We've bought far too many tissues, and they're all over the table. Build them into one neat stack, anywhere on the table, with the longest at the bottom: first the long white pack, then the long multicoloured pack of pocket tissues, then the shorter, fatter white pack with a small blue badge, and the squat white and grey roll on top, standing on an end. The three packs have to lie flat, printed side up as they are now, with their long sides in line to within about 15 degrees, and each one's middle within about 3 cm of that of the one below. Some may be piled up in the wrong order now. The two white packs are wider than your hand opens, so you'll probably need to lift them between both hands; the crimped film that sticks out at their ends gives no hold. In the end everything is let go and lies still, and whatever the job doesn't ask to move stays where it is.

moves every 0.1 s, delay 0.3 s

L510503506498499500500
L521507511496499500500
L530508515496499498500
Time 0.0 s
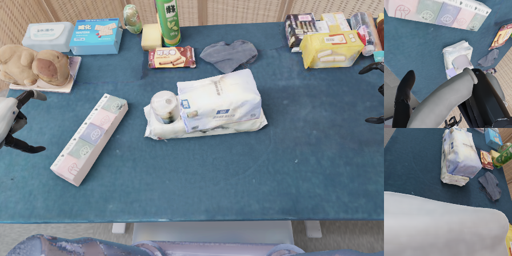C561 R590629339429567522493461592097e619552259 L412626325556576531498463593099e386547256

L530509516495498498500
L532509517495498498500
L520505510497499498500
L520506510496499498500
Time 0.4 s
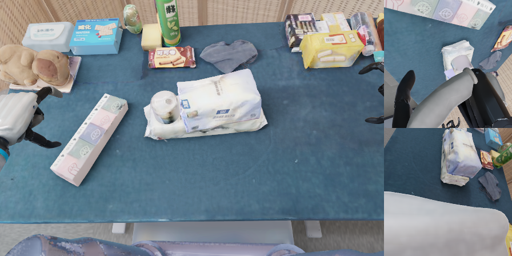C561 R590629339429567522493461592097e619552259 L420629329555579528496468595099e386549259

L525509514495498500500
L534508517495499498500
L520505511497499498500
L520505511497498498500
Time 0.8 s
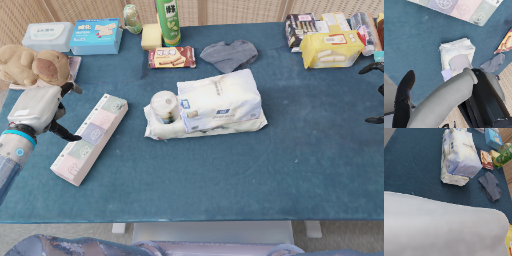C561 R590629339429567522493461592097e619552259 L430632334555580525494474596099e387554265

L526508514495498499500
L534507516495498498500
L520505511497498499500
L521505510496499498500
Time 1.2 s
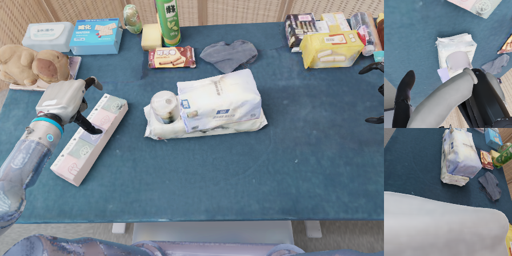C561 R590629339429567522493461592097e619552259 L440636340555581521492480598099e390560274

L526507514495498500500
L533507517495498499500
L520505511497498499500
L519504510497499499500
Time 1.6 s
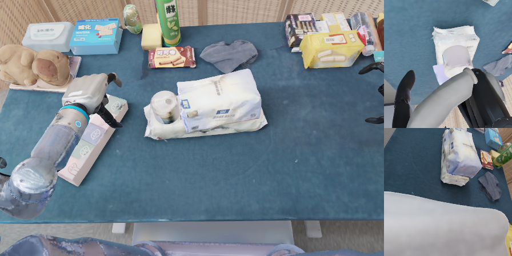C561 R590629339429567522493461592097e619552259 L450638344555582517490487599099e396566284

L521506512496498500500
L524504512496499499500
L519504509497499499500
L513503507
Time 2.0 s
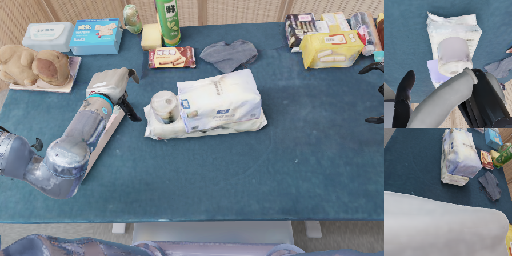C561 R590629339429567522493461592097e619552259 L460641349556582513488492599099e404571293

L511502506498499500500
L509502506
L509501505499499499500
L506502503
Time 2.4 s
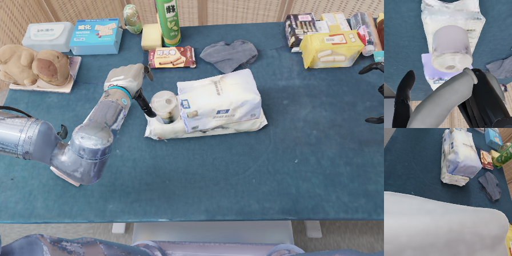C561 R590629339429567522493461592097e619552259 L467643353556582511487497599099e410573299

L505501503499500500500
L505501503
L506501503499500500500
L506501503
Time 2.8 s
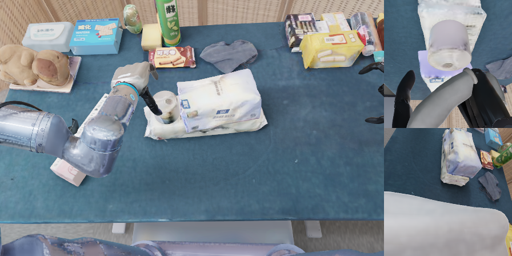C561 R590629339429567522493461592097e619552259 L471643354557582510485498599099e414574301

L504500502
hold
hold
hold
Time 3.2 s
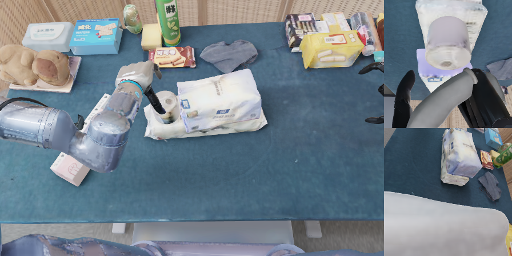C561 R590629339429567522493461592097e619552259 L473644355557582509485499599099e416574302

hold
L501509501
L501516501499499500500
L501518499
L501509500
L501508500
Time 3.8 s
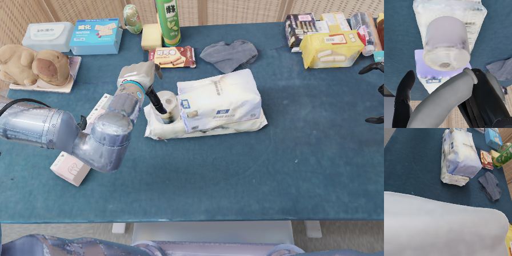C561 R590629339429567522493461592097e619552259 L473646356556582509485500599099e416575302

L501508500
L500509499
L500507500
L500507500
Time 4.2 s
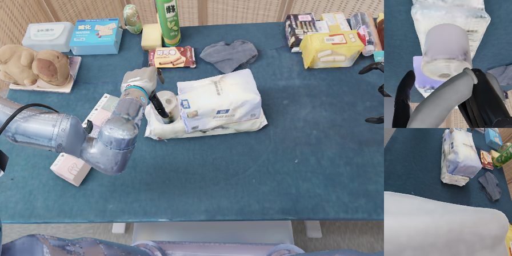C561 R590629339429567522493461592097e619552259 L474650356556582509485500599099e418578302

L501507500
L500507500
L500505500
L500503499
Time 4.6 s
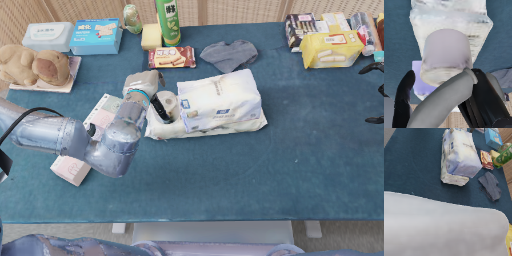C561 R590629339429567522493461592097e619552259 L474654356556582509485500599099e418579301

hold
hold
hold
hold
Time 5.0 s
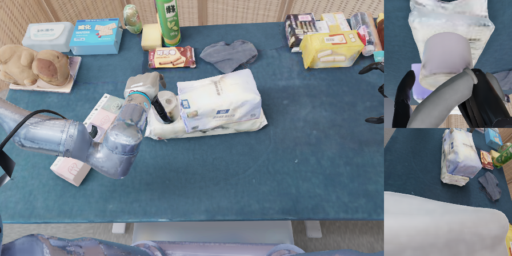C561 R590629339429567522493461592097e619552259 L474655356556582508485500599099e419580301

L500500500500500500460
L500500500500500500460
L500500500500500500460
L500500500500500500460
L500500500500500500460
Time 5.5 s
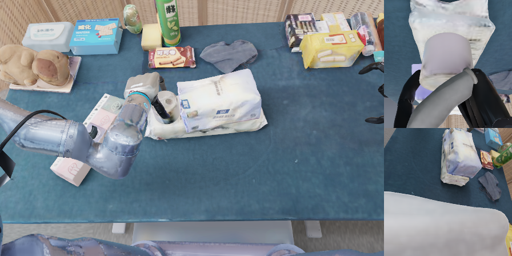C561 R590629339429567522493461592097e619552259 L474655356556582508485500599067e419580301

L500500500500500500460
L500500500500500500460
hold
hold
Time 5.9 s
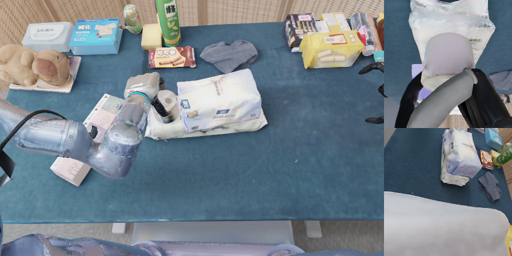C561 R590629339429567522493461592097e619552259 L474655356556582508485500599058e419580301

L500491500
L500482500
L501477502
L501478501
L500487500
L500496501
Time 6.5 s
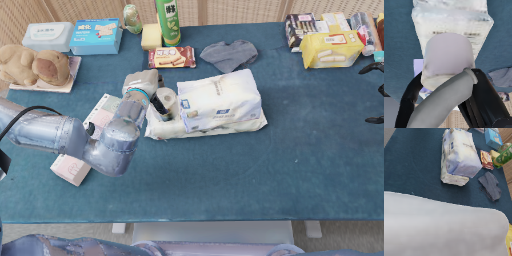C561 R590629339429567522493461592097e619552259 L474651355556582508485501599058e418578302

hold
hold
hold
L496487499
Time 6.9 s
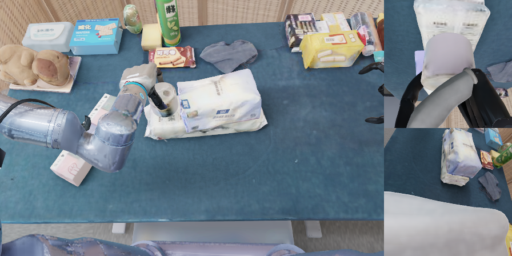C561 R590629339429567522493461592097e619552259 L474646356556582508485500599058e417575303

L492474497
L499466499
L508465499
L523475502
L532488504
L537494504
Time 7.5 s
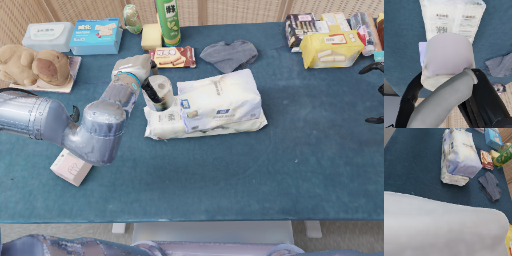C561 R590629339429567522493461592097e619552259 L473636355556582508484501599058e417569304

L522496503
L522498503
L528500505
L538499505
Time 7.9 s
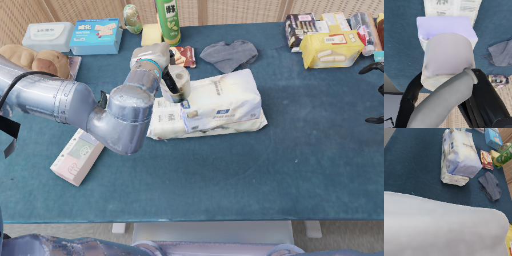C561 R590629339429567522493461592097e619552259 L485631356557582508485500599058e427568310

L525499503
L524501502
L524503504
L526503502
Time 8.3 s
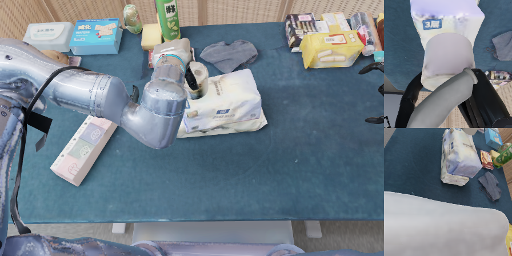C561 R590629339429567522493461592097e619552259 L496631358556582508485500599058e438569313

L520502502
L516502502
L509501501
L506504500
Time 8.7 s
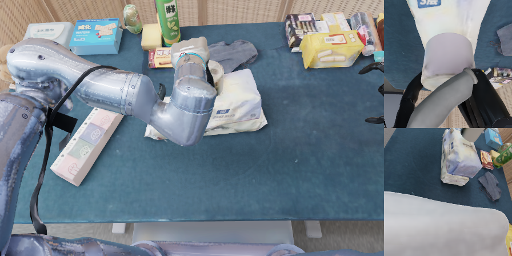C561 R590629339429567522493461592097e619552259 L505632359556582509484500599058e447570313

L505507500
L505507500
L504505500
L504505500
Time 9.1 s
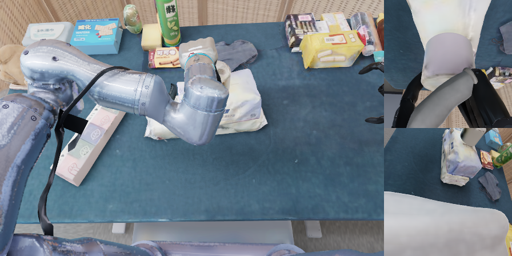C561 R590629339429567522493461592097e619552259 L509633360556582509484500599058e451571313

L504505500
L504505500
L503503501
L502501500
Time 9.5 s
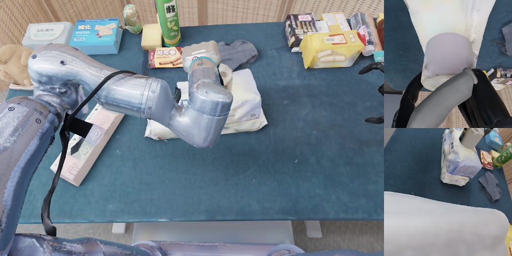C561 R590629339429567522493461592097e619552259 L510635360556582508484501599058e452573313

hold
hold
hold
R500500500500500500460 L501500500500500500540
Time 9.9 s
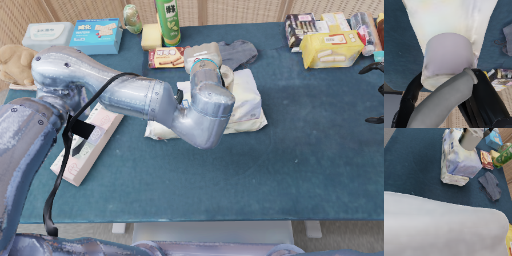C561 R590629339429567522493461592097e619552259 L511636360556582508484501599058e453573312

R500500500500500500460 L500500500500500500540
R500500500500500500473 L500500500500500500531
R500500500500500500488 L500500500500500500510
L500500500500500500506
hold
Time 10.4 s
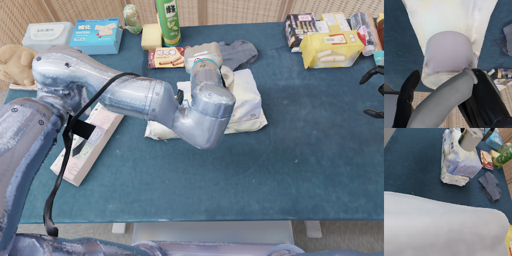C561 R590629339429567522493461592052e619552259 L511636360556582508485500599086e453573312

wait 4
R491504506497499501500 L490495498
R482508511495497502500 L479490497
R472509515494495502500 L477493498500499499500
R470511517493496502500 L481497497500500498500
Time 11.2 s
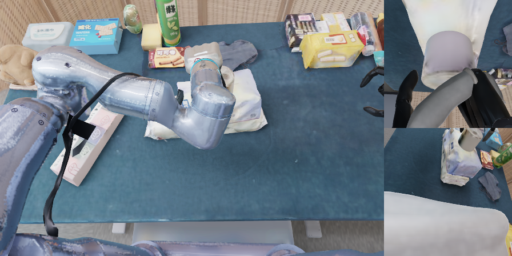C561 R589630340429567522493462592043e619552260 L511636360557582508485500599091e452573312

R468511517492495503500 L484498497501500497500
R469511516492495503500 L481503497502499494500
R471512517493496502500 L478509495502499491500
R470512518492496502500 L475512494501500490500
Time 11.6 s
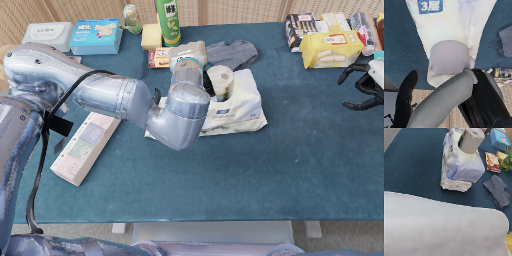C561 R579634346426566512489471595043e617552267 L503633358559581509485500599091e443572312

R470511518492495502500 L474511494502500489500
R470511518493495502500 L473511494502500488500
R472512518493496502500 L473512493502500489500
R473511517493496502500 L476513494502500490500
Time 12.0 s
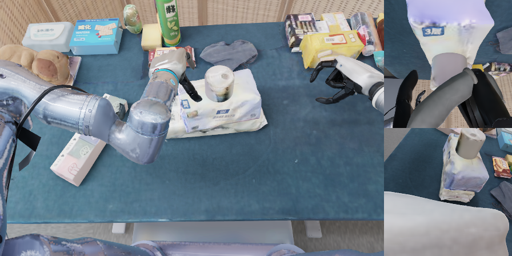C561 R567639353423564500485481597043e613553277 L494636357570571512483500599091e428575308

R477509516494496501500 L481513495502500491500
R482508513495497501500 L484511496502500493500
R486506511496498501500 L487509497501500494500
R490505509497498500500 L490507498501500496500
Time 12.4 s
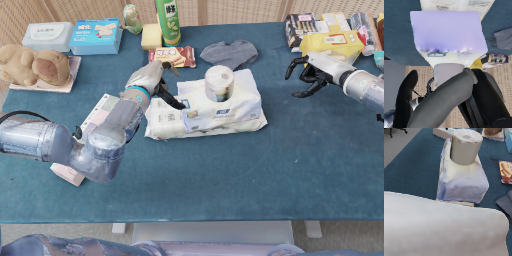C561 R555644360421560489479491597043e607555286 L484641355581557514482500598091e412579297

R491504507498498500500 L493507498501500497500
R492503506498499500500 L495507498501501497500
R493503505498499500500 L496507498500501498500
R495502505 L496505499500500498500
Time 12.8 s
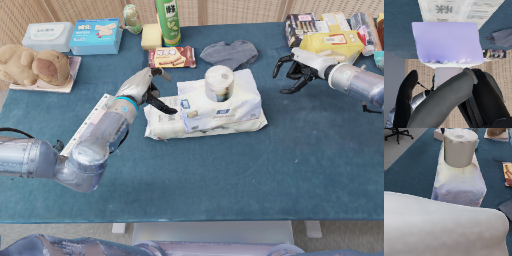C561 R550646364420558483476496597043e603556290 L479644354585550516482500598091e406580290

R496502504499499501500 L497504500
R495501504 L496505499500500499500
R496502505499500500500 L497505498500500498500
R496502503 L497505499
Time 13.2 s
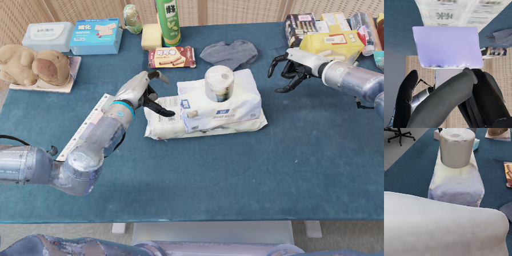C561 R547648365420557480475499597043e602558292 L478646353587546516482500598091e404582287

R497500502 L499503499
hold
hold
hold
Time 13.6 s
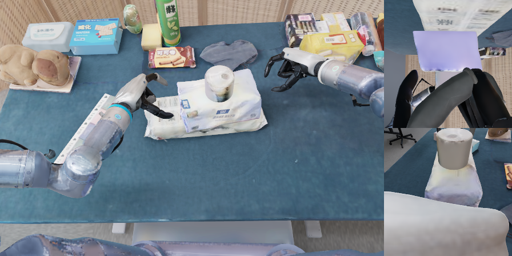C561 R545648367420556479475500597043e601559293 L477648353588545516482500598091e403582286

hold
R497504500 L504506501500500499460
R494509499 L507511501501500499460
R492512498499499500500 L509513500500501500472
R492512498 L509512501500501500490
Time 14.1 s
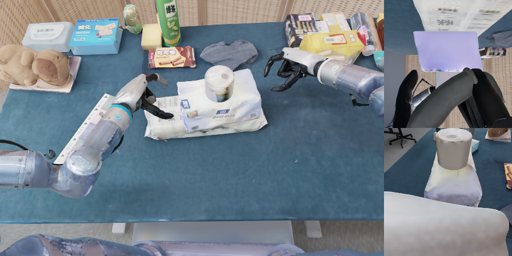C561 R545649367420556479475500597043e600559294 L477649353588544517481500598073e404584286

R492512498 L510511502
R491511498 L511511501
R488506498 L513506502
R486502497 L515501503
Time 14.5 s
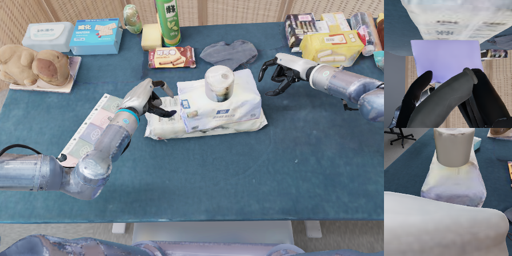C561 R541653366420556478474501596043e598562295 L480653354588544516482500598044e407587286

R485500496 L514499504
R487500495 L511499504
R491494496 L507493502
R493488496 L505487500
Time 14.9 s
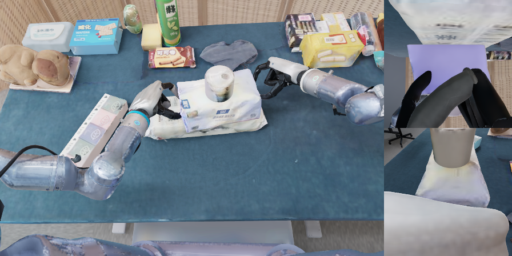C561 R537655366420556479474500597043e596564297 L485656354588544516482500598044e411590287

R494485497 L505482500
R494485497 L505482500
R494491497 L505488499
R494497497 L505494499
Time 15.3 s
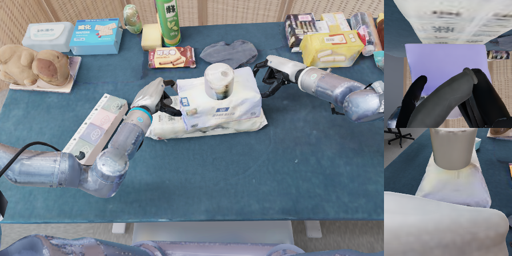C561 R536652365420557479475501597043e595561298 L486653355588545517481500598044e412590289

R495500497 L505497499
R495500497 L505497499
R495500497 L506497499
R495500497 L505497499
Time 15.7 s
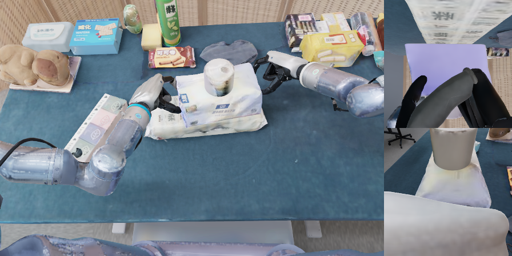C561 R536649365420557479475500597043e595558298 L486650355588545517481500598044e411588289

R496500497 L505497499
R496500497 L506497499
R496500497 L506497499
R496500498 L506497499
R496500498 L506497499
R496500498 L506497499
R496500498 L506497499
R496500498 L506497499
R496500498 L506497499
R494501487 L503498489
R491501476 L501498479
R489502466499500501500 L499499471500502498500
R489501462 L498498467501503499500
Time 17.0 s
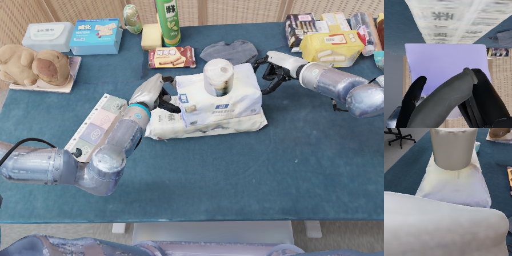C561 R535649365420557479475500597043e595558298 L486650354588545517481500598044e411588289

R489501466499500501500 L498498471
R490500467 L499497472
R489499463500501501500 L498497469500502499500
R490500465 L499498471500503499500
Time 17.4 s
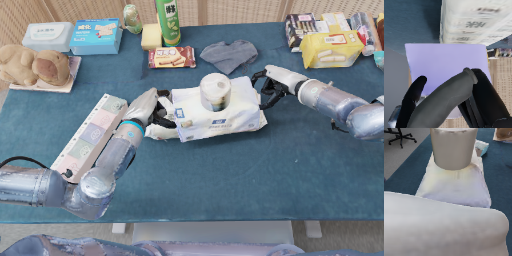C561 R533650353420557480476500597043e596557297 L483651343588545516482500598044e407590283

R489502466499501502500 L498500472500503499500
R489504464 L497502469501503499500
R490505467498501502500 L498503472500503499500
R490514473 L498512479501503499500
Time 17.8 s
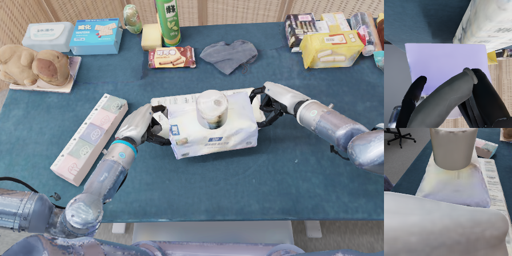C561 R530650340420558482478500597043e597560296 L481651332588545514484500599044e403591276

R489523476500501501500 L497522483501503499500
R491524480500501501500 L499522484500503499500
R493525488 L501522490500503499500
R494529492500500500500 L503527494501503499500
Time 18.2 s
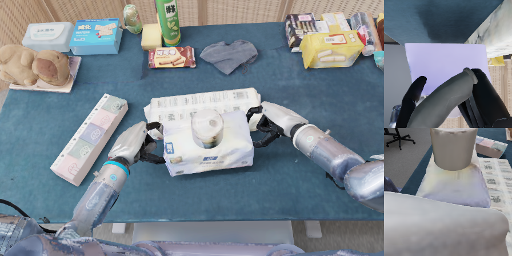C561 R527655329419557483480500598043e598569294 L477656322589544512486500599044e401591270

R496524494 L505522496
R496516497 L506513497
R502507499 L500503498
R508502498 L495499497
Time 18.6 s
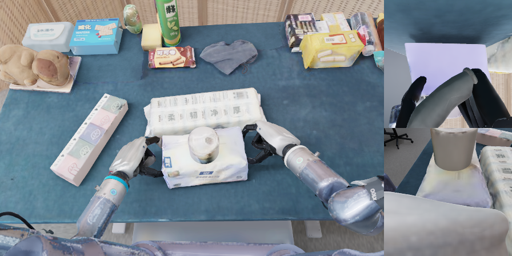C561 R526666325419557485482500598043e596581291 L475667319589544511488500599044e403595267

R516494500 L487492497
R523489502 L480487497
R517486502 L484484498
R509486499 L491484499
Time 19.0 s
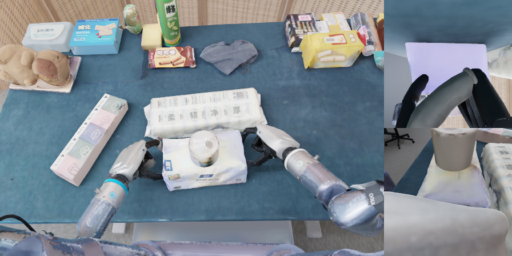C561 R528667324419556484480500598043e597581290 L473668317590543509490500600044e402594266

R504492499 L496490500
R503498501 L496498500
R503501502 L498501500
R503501502 L498501500
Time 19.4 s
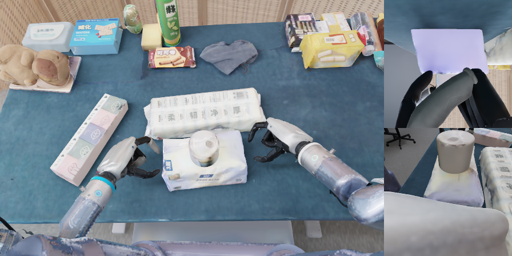C561 R532662324419556484480500598043e600575290 L470662317590543509490500600044e398589266

R504501502 L498501500
R504501502 L498501500
R503501501
R502501501
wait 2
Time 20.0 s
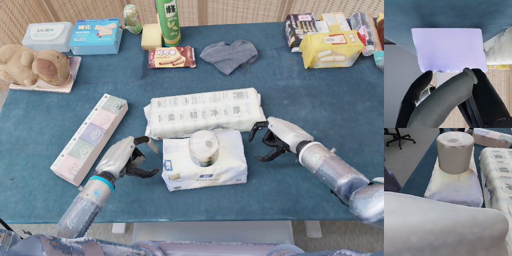C561 R532661325419556484481500598043e600574290 L469662317590543509490500600044e398588266

hold
hold
L494500503498497502540
L488500506497493504540
L480498511496488505535
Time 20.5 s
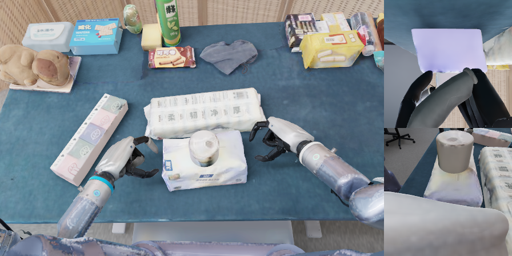C561 R532662325419556484481500598043e600574290 L469662317590543509490500599044e398588266

L475498513495486506521
L474498514494485507510
L473498514494484507500
L474497514495484506500
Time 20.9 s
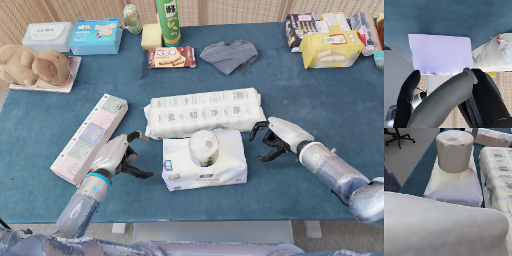C561 R532662325419556484481500598043e600574290 L463662320585551517479503598087e398588265

L473498514495484507500
L474498514494484507500
L475498514494484507500
L474498515495484507500
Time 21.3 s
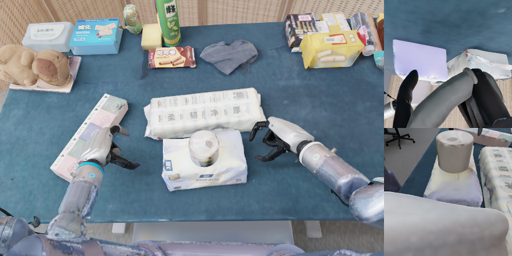C561 R532662325419556484481500598043e600574290 L451662325572562530457507590091e399590266

L474499514495484507500
L473499514495484507500
L474499514495484507500
L474499515495484507500
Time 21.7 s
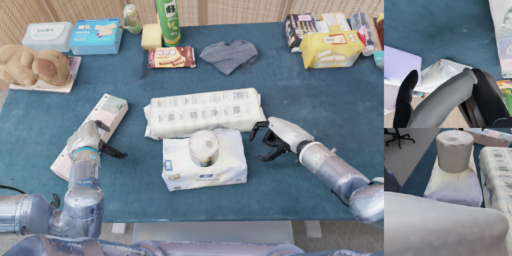C561 R532662325419556484481500598043e600574290 L440662331556573538437508577091e404594271

L477500513495486506500
L486499509497491504500
L489499507498493503500
L488500507497493504500
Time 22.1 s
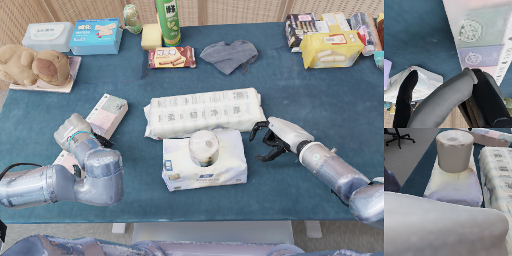C561 R532662325419556484481500598043e600574290 L427662337536583543419505559091e411597278

L488500507498493504500
L492499507499494502500
L494499505499496502500
L495499504499497502500
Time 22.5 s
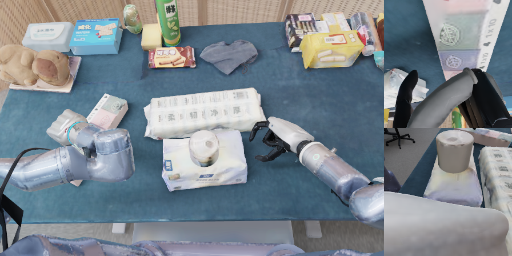C561 R532662325419556484481500598043e600574290 L423662339528586543414503551091e414598282

L495500503499497501500
L495500504499497501500
L496500504499497501500
L497500504499497501500
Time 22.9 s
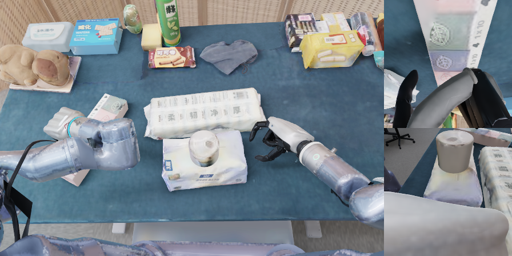C561 R532662325419556484481500598043e600574290 L420662340523587543411501546091e417598284

L498499503
L499499502
hold
hold
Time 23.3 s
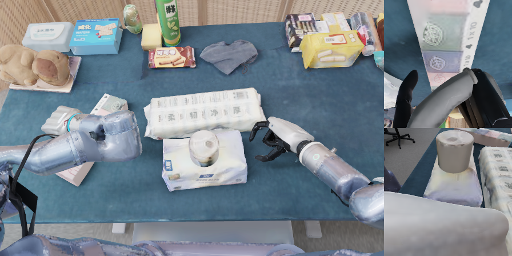C561 R532662325419556484481500598043e600574290 L418663342520589542409500542091e418597286

hold
L501508502
L501515502
L503516502
L502509502
L502507502
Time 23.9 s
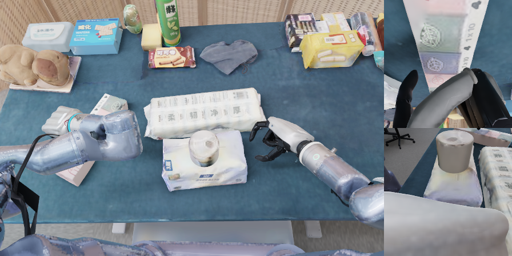C561 R532662325419556484481500598043e600574290 L417665342519589542409500541091e419598286

L501507502
L502508502
L502506502e502497506
L502506502e502496507
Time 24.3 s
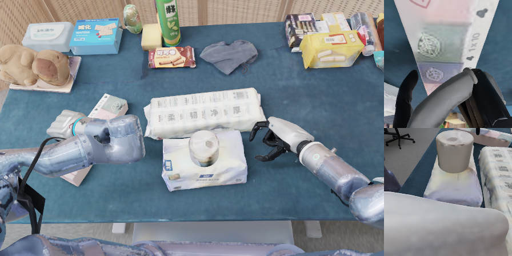C561 R532662325419556484481500598043e600574290 L418669342519589542409500541091e421599286

L501506501
L501506501
L502505501
L501502501
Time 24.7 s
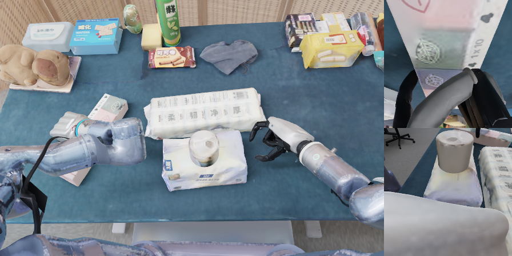C561 R532662325419556484481500598043e600574290 L418672343519589542409500541091e422599287

hold
hold
hold
hold
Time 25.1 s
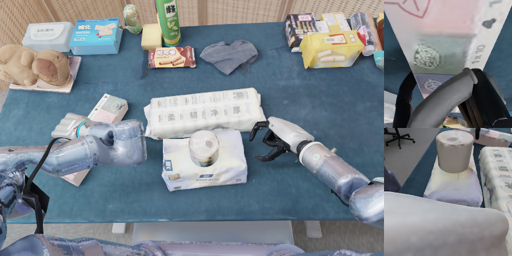C561 R532662325419556484481500598043e600574290 L418673343519589542409500542091e422599287

L501500501501500500460
L501500501501500500460
L500500500500500500460
L500500500500500500460
L500500500500500500460
L500500500500500500460
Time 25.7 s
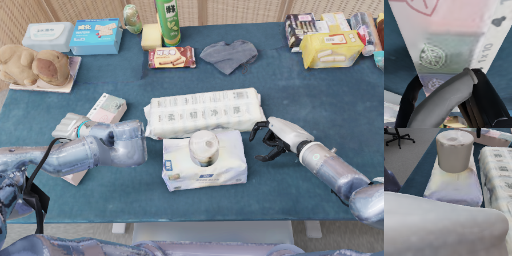C561 R532662325419556484481500598043e600574290 L418673343520588543409500542066e423599287

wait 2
L500491500
L500482500
L498477500
L498478500
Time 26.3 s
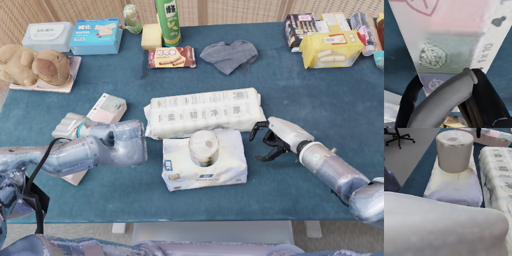C561 R532662325419556484481500598043e600574290 L419673343520588542409500542066e422599287

L499487500
L499495501
hold
hold
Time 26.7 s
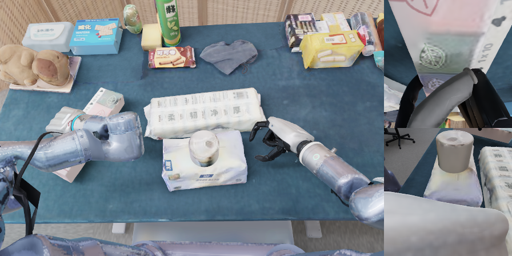C561 R532662325419556484481500598043e600574290 L418665343520589542409500542066e420597288

hold
L507493503501504500490
L514486504501508501490
L525480506501513501490
L532476507502516501490
L534480508502516501490
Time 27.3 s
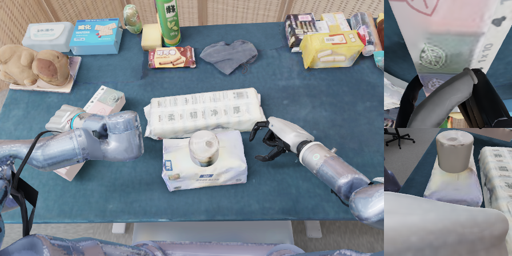C561 R532662325419556484481500598043e600574290 L420663343521588542411500545066e419596289

L532486507501514501490
L528490506501511501490
L529493506501511501490
L533496506501512500490
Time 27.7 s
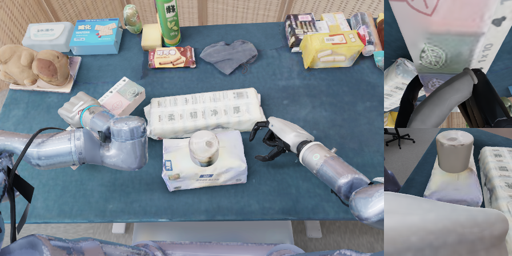C561 R532662325419556484481500598043e600574290 L435654346530588537424498565066e420593292

L535497507501512500490
L535498507501511501490
L536500507501511500490
L535501506501511500490
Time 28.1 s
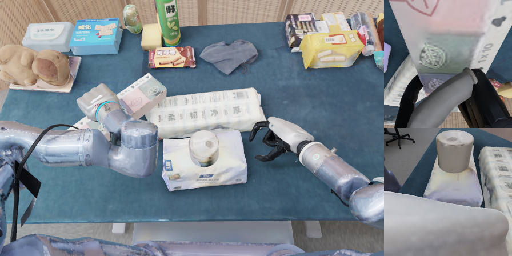C561 R532662325419556484481500598043e600574290 L446652348534588533434497575066e424592295

L535501506501510501490
L536501507501510501490
L536502507501510500490
L535502507501510500490
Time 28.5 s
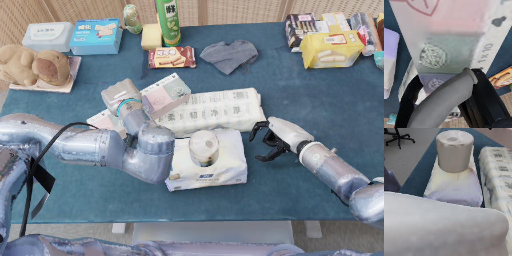C561 R532662325419556484481500598043e600574290 L460652350538588528447496584066e431593298

L536502506501511500490
L535501506501511500490e518492510
L535502506501511501490e518490511
L534502507501512501490
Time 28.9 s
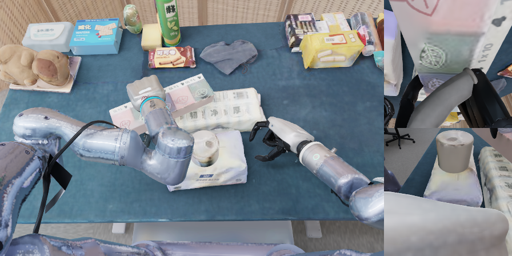C561 R532662325419556484481500598043e600574290 L475653353541588524459495591066e438592301

L532502506501511500490
L519501503500507501490
L516502503500507501490
L516504504501508500490
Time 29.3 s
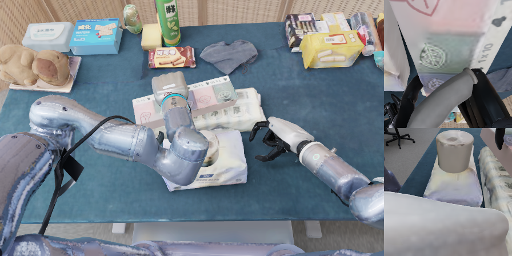C561 R532662325419556484481500598043e600574290 L489654355544588518475493597066e444590304

L516504503501508500490e506491506
L512503503501506500490e506490507
L507501502500504501490
L504504501
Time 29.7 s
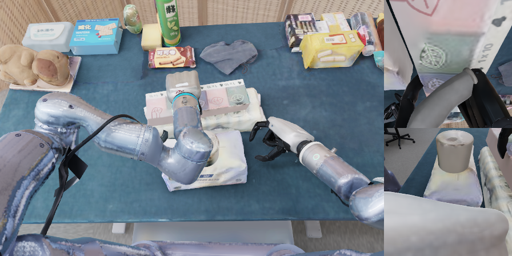C561 R532662325419556484481500598043e600574290 L496655356546588513485493599066e446588305

L503505502
L504506501
L504505501
L504505501
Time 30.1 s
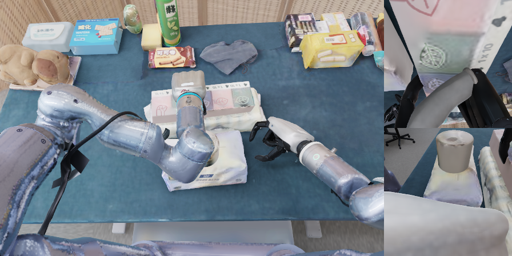C561 R532662325419556484481500598043e600574290 L499657357546588511490493599066e448586306

L503505501501501500490e507495503
L503504500e507494504
L501502500
hold
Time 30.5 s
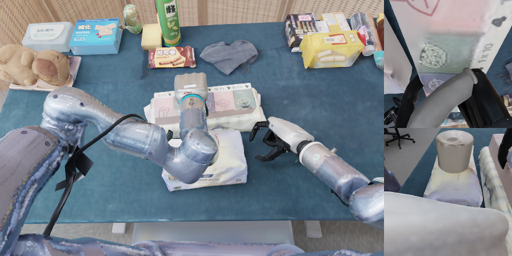C561 R532662325419556484481500598043e600574290 L500659357546588511490493599066e450587306

hold
hold
L499501500500500500535
L499501500500500500535
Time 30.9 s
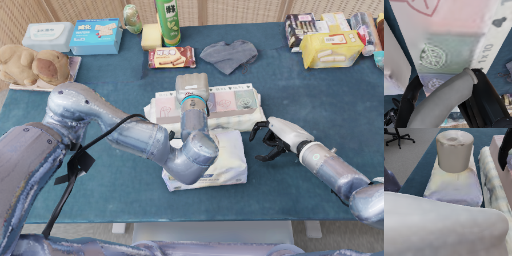C561 R532662325419556484481500598043e600574290 L501659358546588512491492599066e451586307

L500501499499500500525
L500500500500500500507
hold
hold
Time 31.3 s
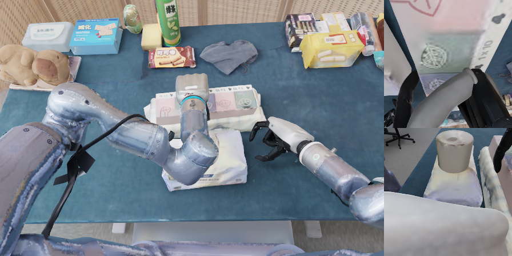C561 R532662325419556484481500598043e600574290 L501660357546588511491492599089e451586307

hold
hold
hold
L495489499
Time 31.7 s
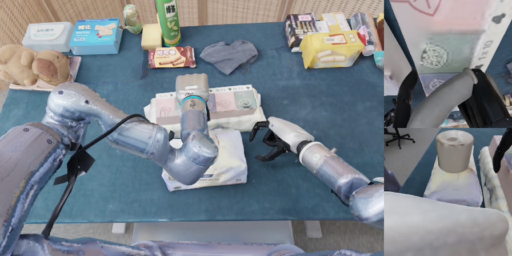C561 R532662325419556484481500598043e600574290 L501660358546588511491492599091e451585307

L490478499
L485476496500500498500
L484480491500500495500
L481488482500500492500
L479493475499500490500
L477497472499500490500
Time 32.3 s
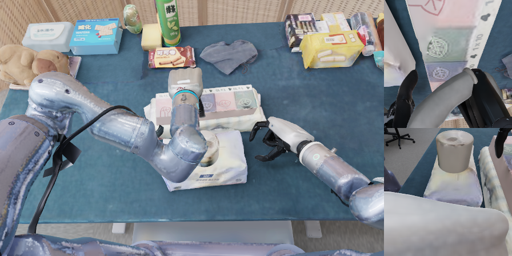C561 R532662325419556484481500598043e600574290 L497652356548587511491492599091e445582308

L478497473500501490500
L477500471500501491500
L477500471500501491500
L485500481500501494500
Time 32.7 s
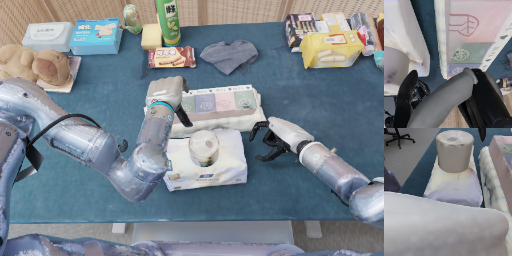C561 R532662325419556484481500598043e600574290 L489649346561579510490495599091e431582306

L486504482500501494500
L484507476500501491500
L477511471499501491500
L486507480499501494500
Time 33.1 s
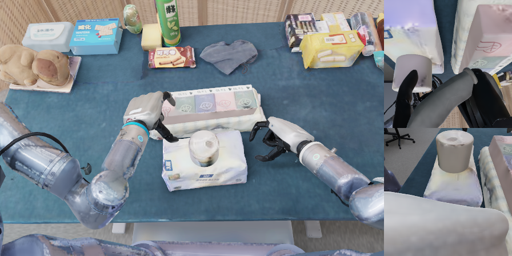C561 R532662325419556484481500598043e600574290 L481649336570571510490496599091e419582299

L487512483500501496500
L488514483500501493500
L484517481499501495500
L489512485500501496500
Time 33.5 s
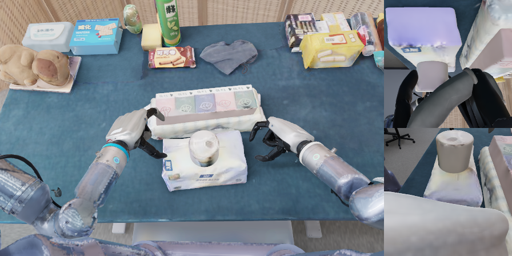C561 R532662325419556484481500598043e600574290 L474652327578562509490498599091e409583292

L492509489500501497500
L494508492500501498500
L495507494500500498500
L496507494
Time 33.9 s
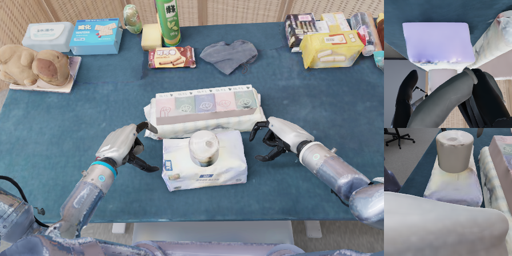C561 R532662325419556484481500598043e600574290 L469657321583555509490499600091e405584286

L497506495500501499500
L498504496500501498500
L497504496
L497505496
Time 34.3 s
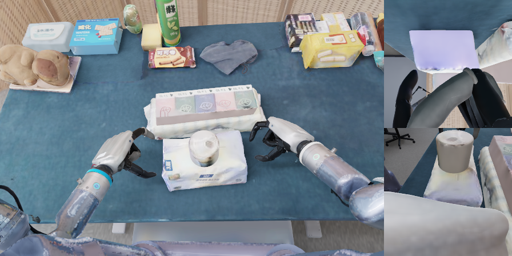C561 R532662325419556484481500598043e600574290 L467660319585553509490499600091e404585283

L497505496500500499500
L499503497
L500501498
hold
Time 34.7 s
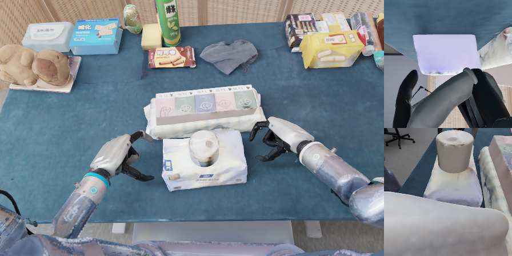C561 R532662325419556484481500598043e600574290 L465662318585551509490499600091e403586282

hold
hold
R498505499 L504505499499500499460
R496511499500501501500 L508510500499500499460
R496514499 L509513501499500500471
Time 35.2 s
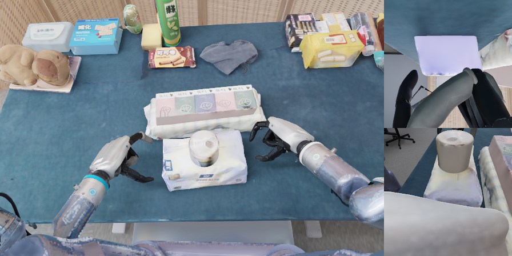C561 R532662325419556484481500598043e600575290 L465662317586551509491499600091e403587281

R498513500500502500500 L510512501500500500490
R496512500 L511511501
R494512500 L511510501
R490506500 L512506502
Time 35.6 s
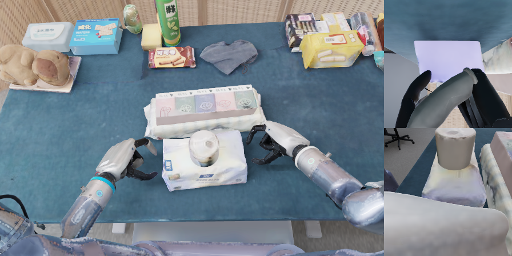C561 R531666324418556485482501598043e599579289 L468666317586550508491500600046e405590281

R488502500 L514502503
R487499501 L514500503
R487498500 L511499502
R491489499 L508490501
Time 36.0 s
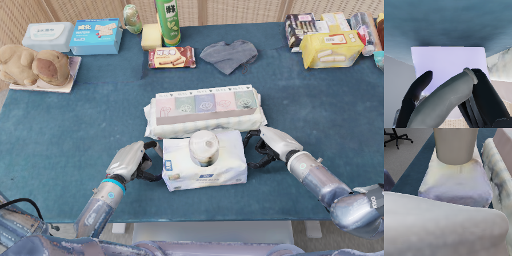C561 R528670324419556485483501599043e596584289 L473669317586550508491500600043e409594280

R493480498 L506481500
R493475499 L505476501
R493476498 L504477501
R493484498 L504486501
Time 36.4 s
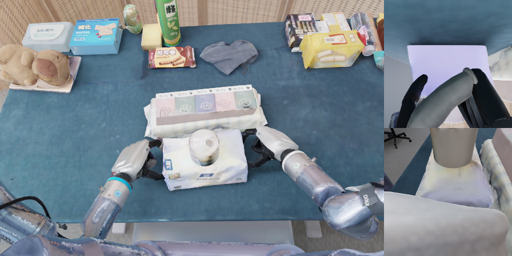C561 R526668324419557486484501599043e595584290 L475668317585551509490500599043e410594281

R493493498 L504494501
R493497498 L505497500
R493497498 L505497500
R493497498 L505497500
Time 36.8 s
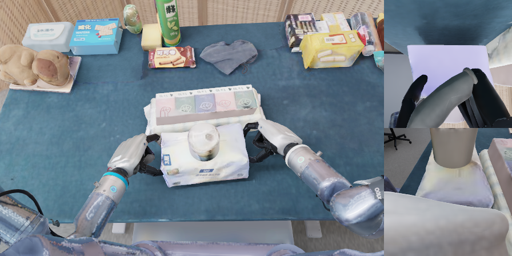C561 R526662324419557487484501599043e597579291 L475661318585551509490500599043e408591283

R494497498 L505497500
R494498498 L505498500
R494498498 L504498500
R494498498 L504498500
R495498498 L504498500
R495498498 L504498499
R495498498 L504498499
R495498498 L504498499
R495498498 L504498499
R495498498 L505498499
R495498498 L504498499
R495489502 L505489503
R495479505 L505479508
R495467511 L505467514500502498500
R495460514500500501500 L505460518
R495461521 L505462525
R494464526 L504467530
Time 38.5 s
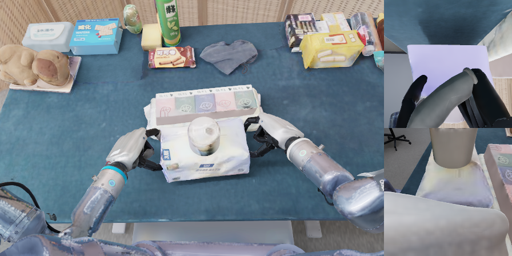C561 R526656327419557487484501599043e597574293 L476656320586551508490500600043e407587286

R493478530 L503480533500502500500
R492490531501499502500 L502491534
R494495526 L503496528
R495496527 L504497529
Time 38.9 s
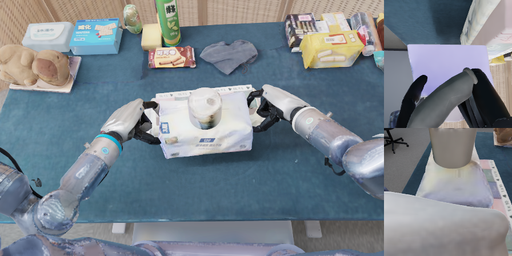C561 R527642337419557488486501599043e597559296 L476642331586550508491500600043e405574293

R494499531500499500500 L504500533
R494499528 L504499529500502499500
R494503526 L504502526
R495508527500500501500 L504507527
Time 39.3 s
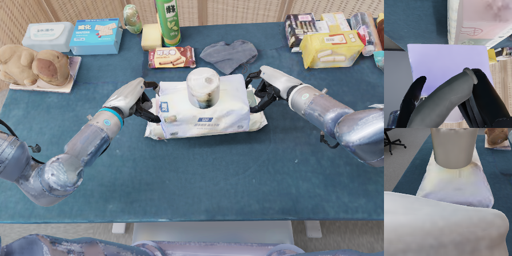C561 R526641349418556489487500599043e594554298 L476641344586551507492501600043e407565299

R496510518 L505509518
R496510508 L506510507
R502506502 L500505501
R508501500 L493500498
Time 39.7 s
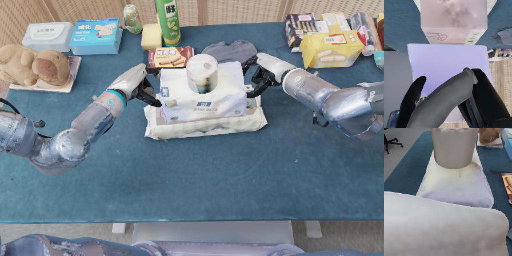C561 R526643360418557490488500599043e591554300 L476643356586551506492501600043e409562301

R520496501 L480495497
R531492504 L470492498
R525495504 L476496500
R520487503 L481487499
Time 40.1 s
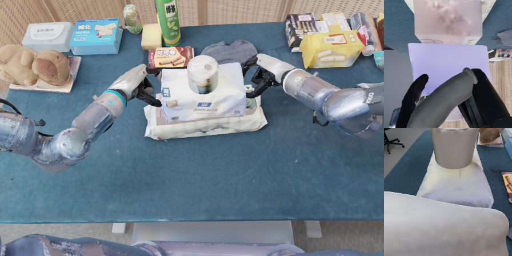C561 R527645361418556488486500599043e592556300 L474644356587549505494501600043e408562300

R522474503 L478475498
R519472504 L480473502
R508478500 L490478501
R502488499 L496488500
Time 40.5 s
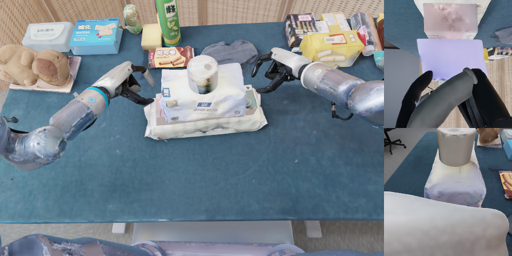C561 R536639361418556488486500599043e598551295 L466639355587549504495501600043e403555296

R502496501 L496496502
R503501501 L496500501
R504500502 L497500502
R504500502 L497501501
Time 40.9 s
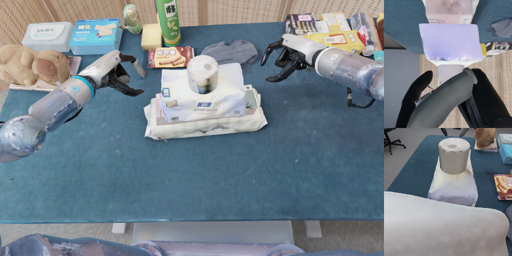C561 R539632362418556488486500599043e600543292 L463632355587550504494501600043e401547293

R503500502 L497500501
R503500502 L497500501
R502500501 L498501501
hold
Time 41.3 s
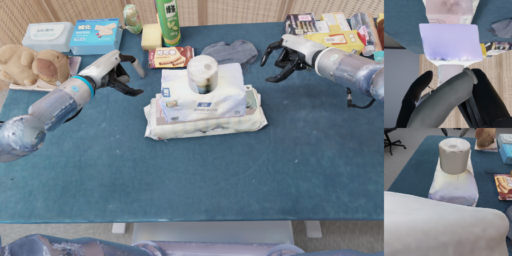C561 R539632362418556488486500599043e600543292 L463632355587549505494501600043e401547293

hold
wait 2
R507499498500500500540 L493499498500501500540
R513498496500500500540 L486497496500501500540
R516497494499500500535 L482497496501500501535
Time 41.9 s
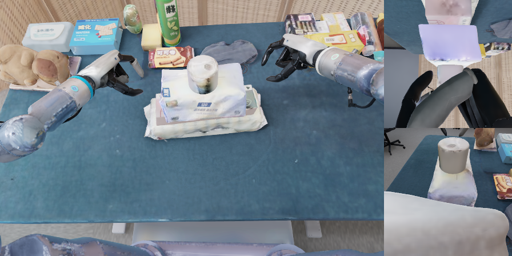C561 R539632362418556489487500599043e600543292 L462632356587550505494501600043e401546293

R514496494499499501521 L484497495500500501521
R512497495500499501511 L486498495500500500511
R510498497 L489498496
R506498498 L493499497
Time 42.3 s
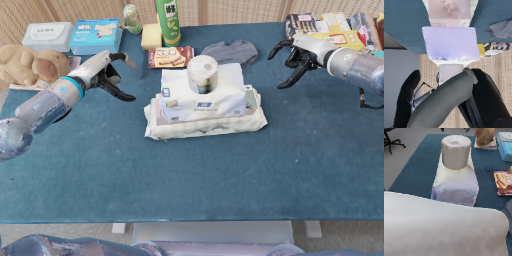C561 R545631360418556489487500599087e603542288 L457631354587550505494500600087e398545290

R505498499 L495499499
R505498498 L495499498
R505498499 L494499498
R505498499 L494499498
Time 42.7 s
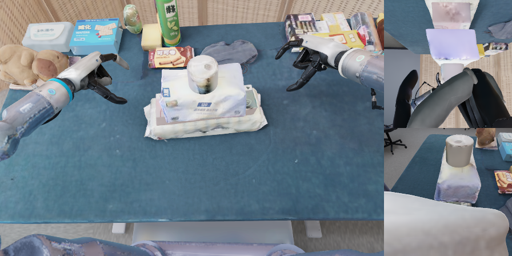C561 R549630359418556489486500599091e606542284 L453630353587549505494500600091e396543287

R505498499 L494499498
R504499499 L495499499
L498500499
hold
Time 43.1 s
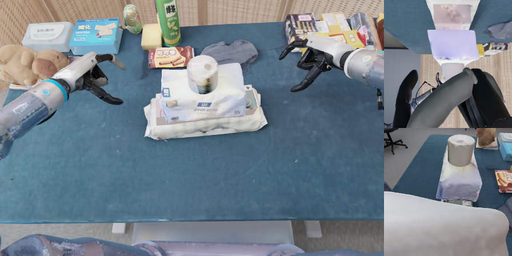C561 R551629358418556488486500599091e608541282 L451629352587549505494500600091e396542285

hold
hold
hold
hold
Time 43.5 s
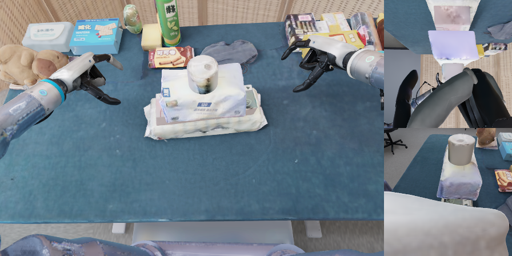C561 R552629358418556489486500599091e608541282 L450629352587550505494500600091e395542285

hold
hold
hold
hold
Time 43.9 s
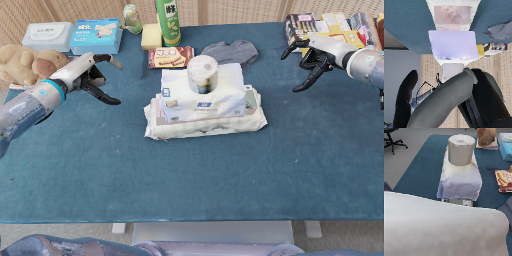C561 R552629358418556488486500599091e608541281 L450629352587550505494500600091e395542285

hold
hold
hold
hold
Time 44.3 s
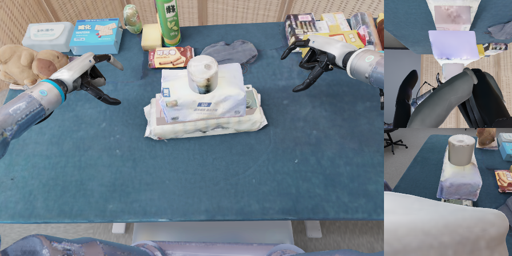C561 R552629358418556488486500599091e608541281 L450629352587550505494500600091e395542285

hold
hold
hold
hold
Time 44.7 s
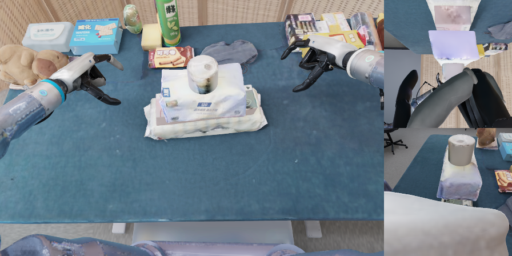C561 R552629358418556488486500599091e608541281 L450629352587550505494500600091e395542285

done
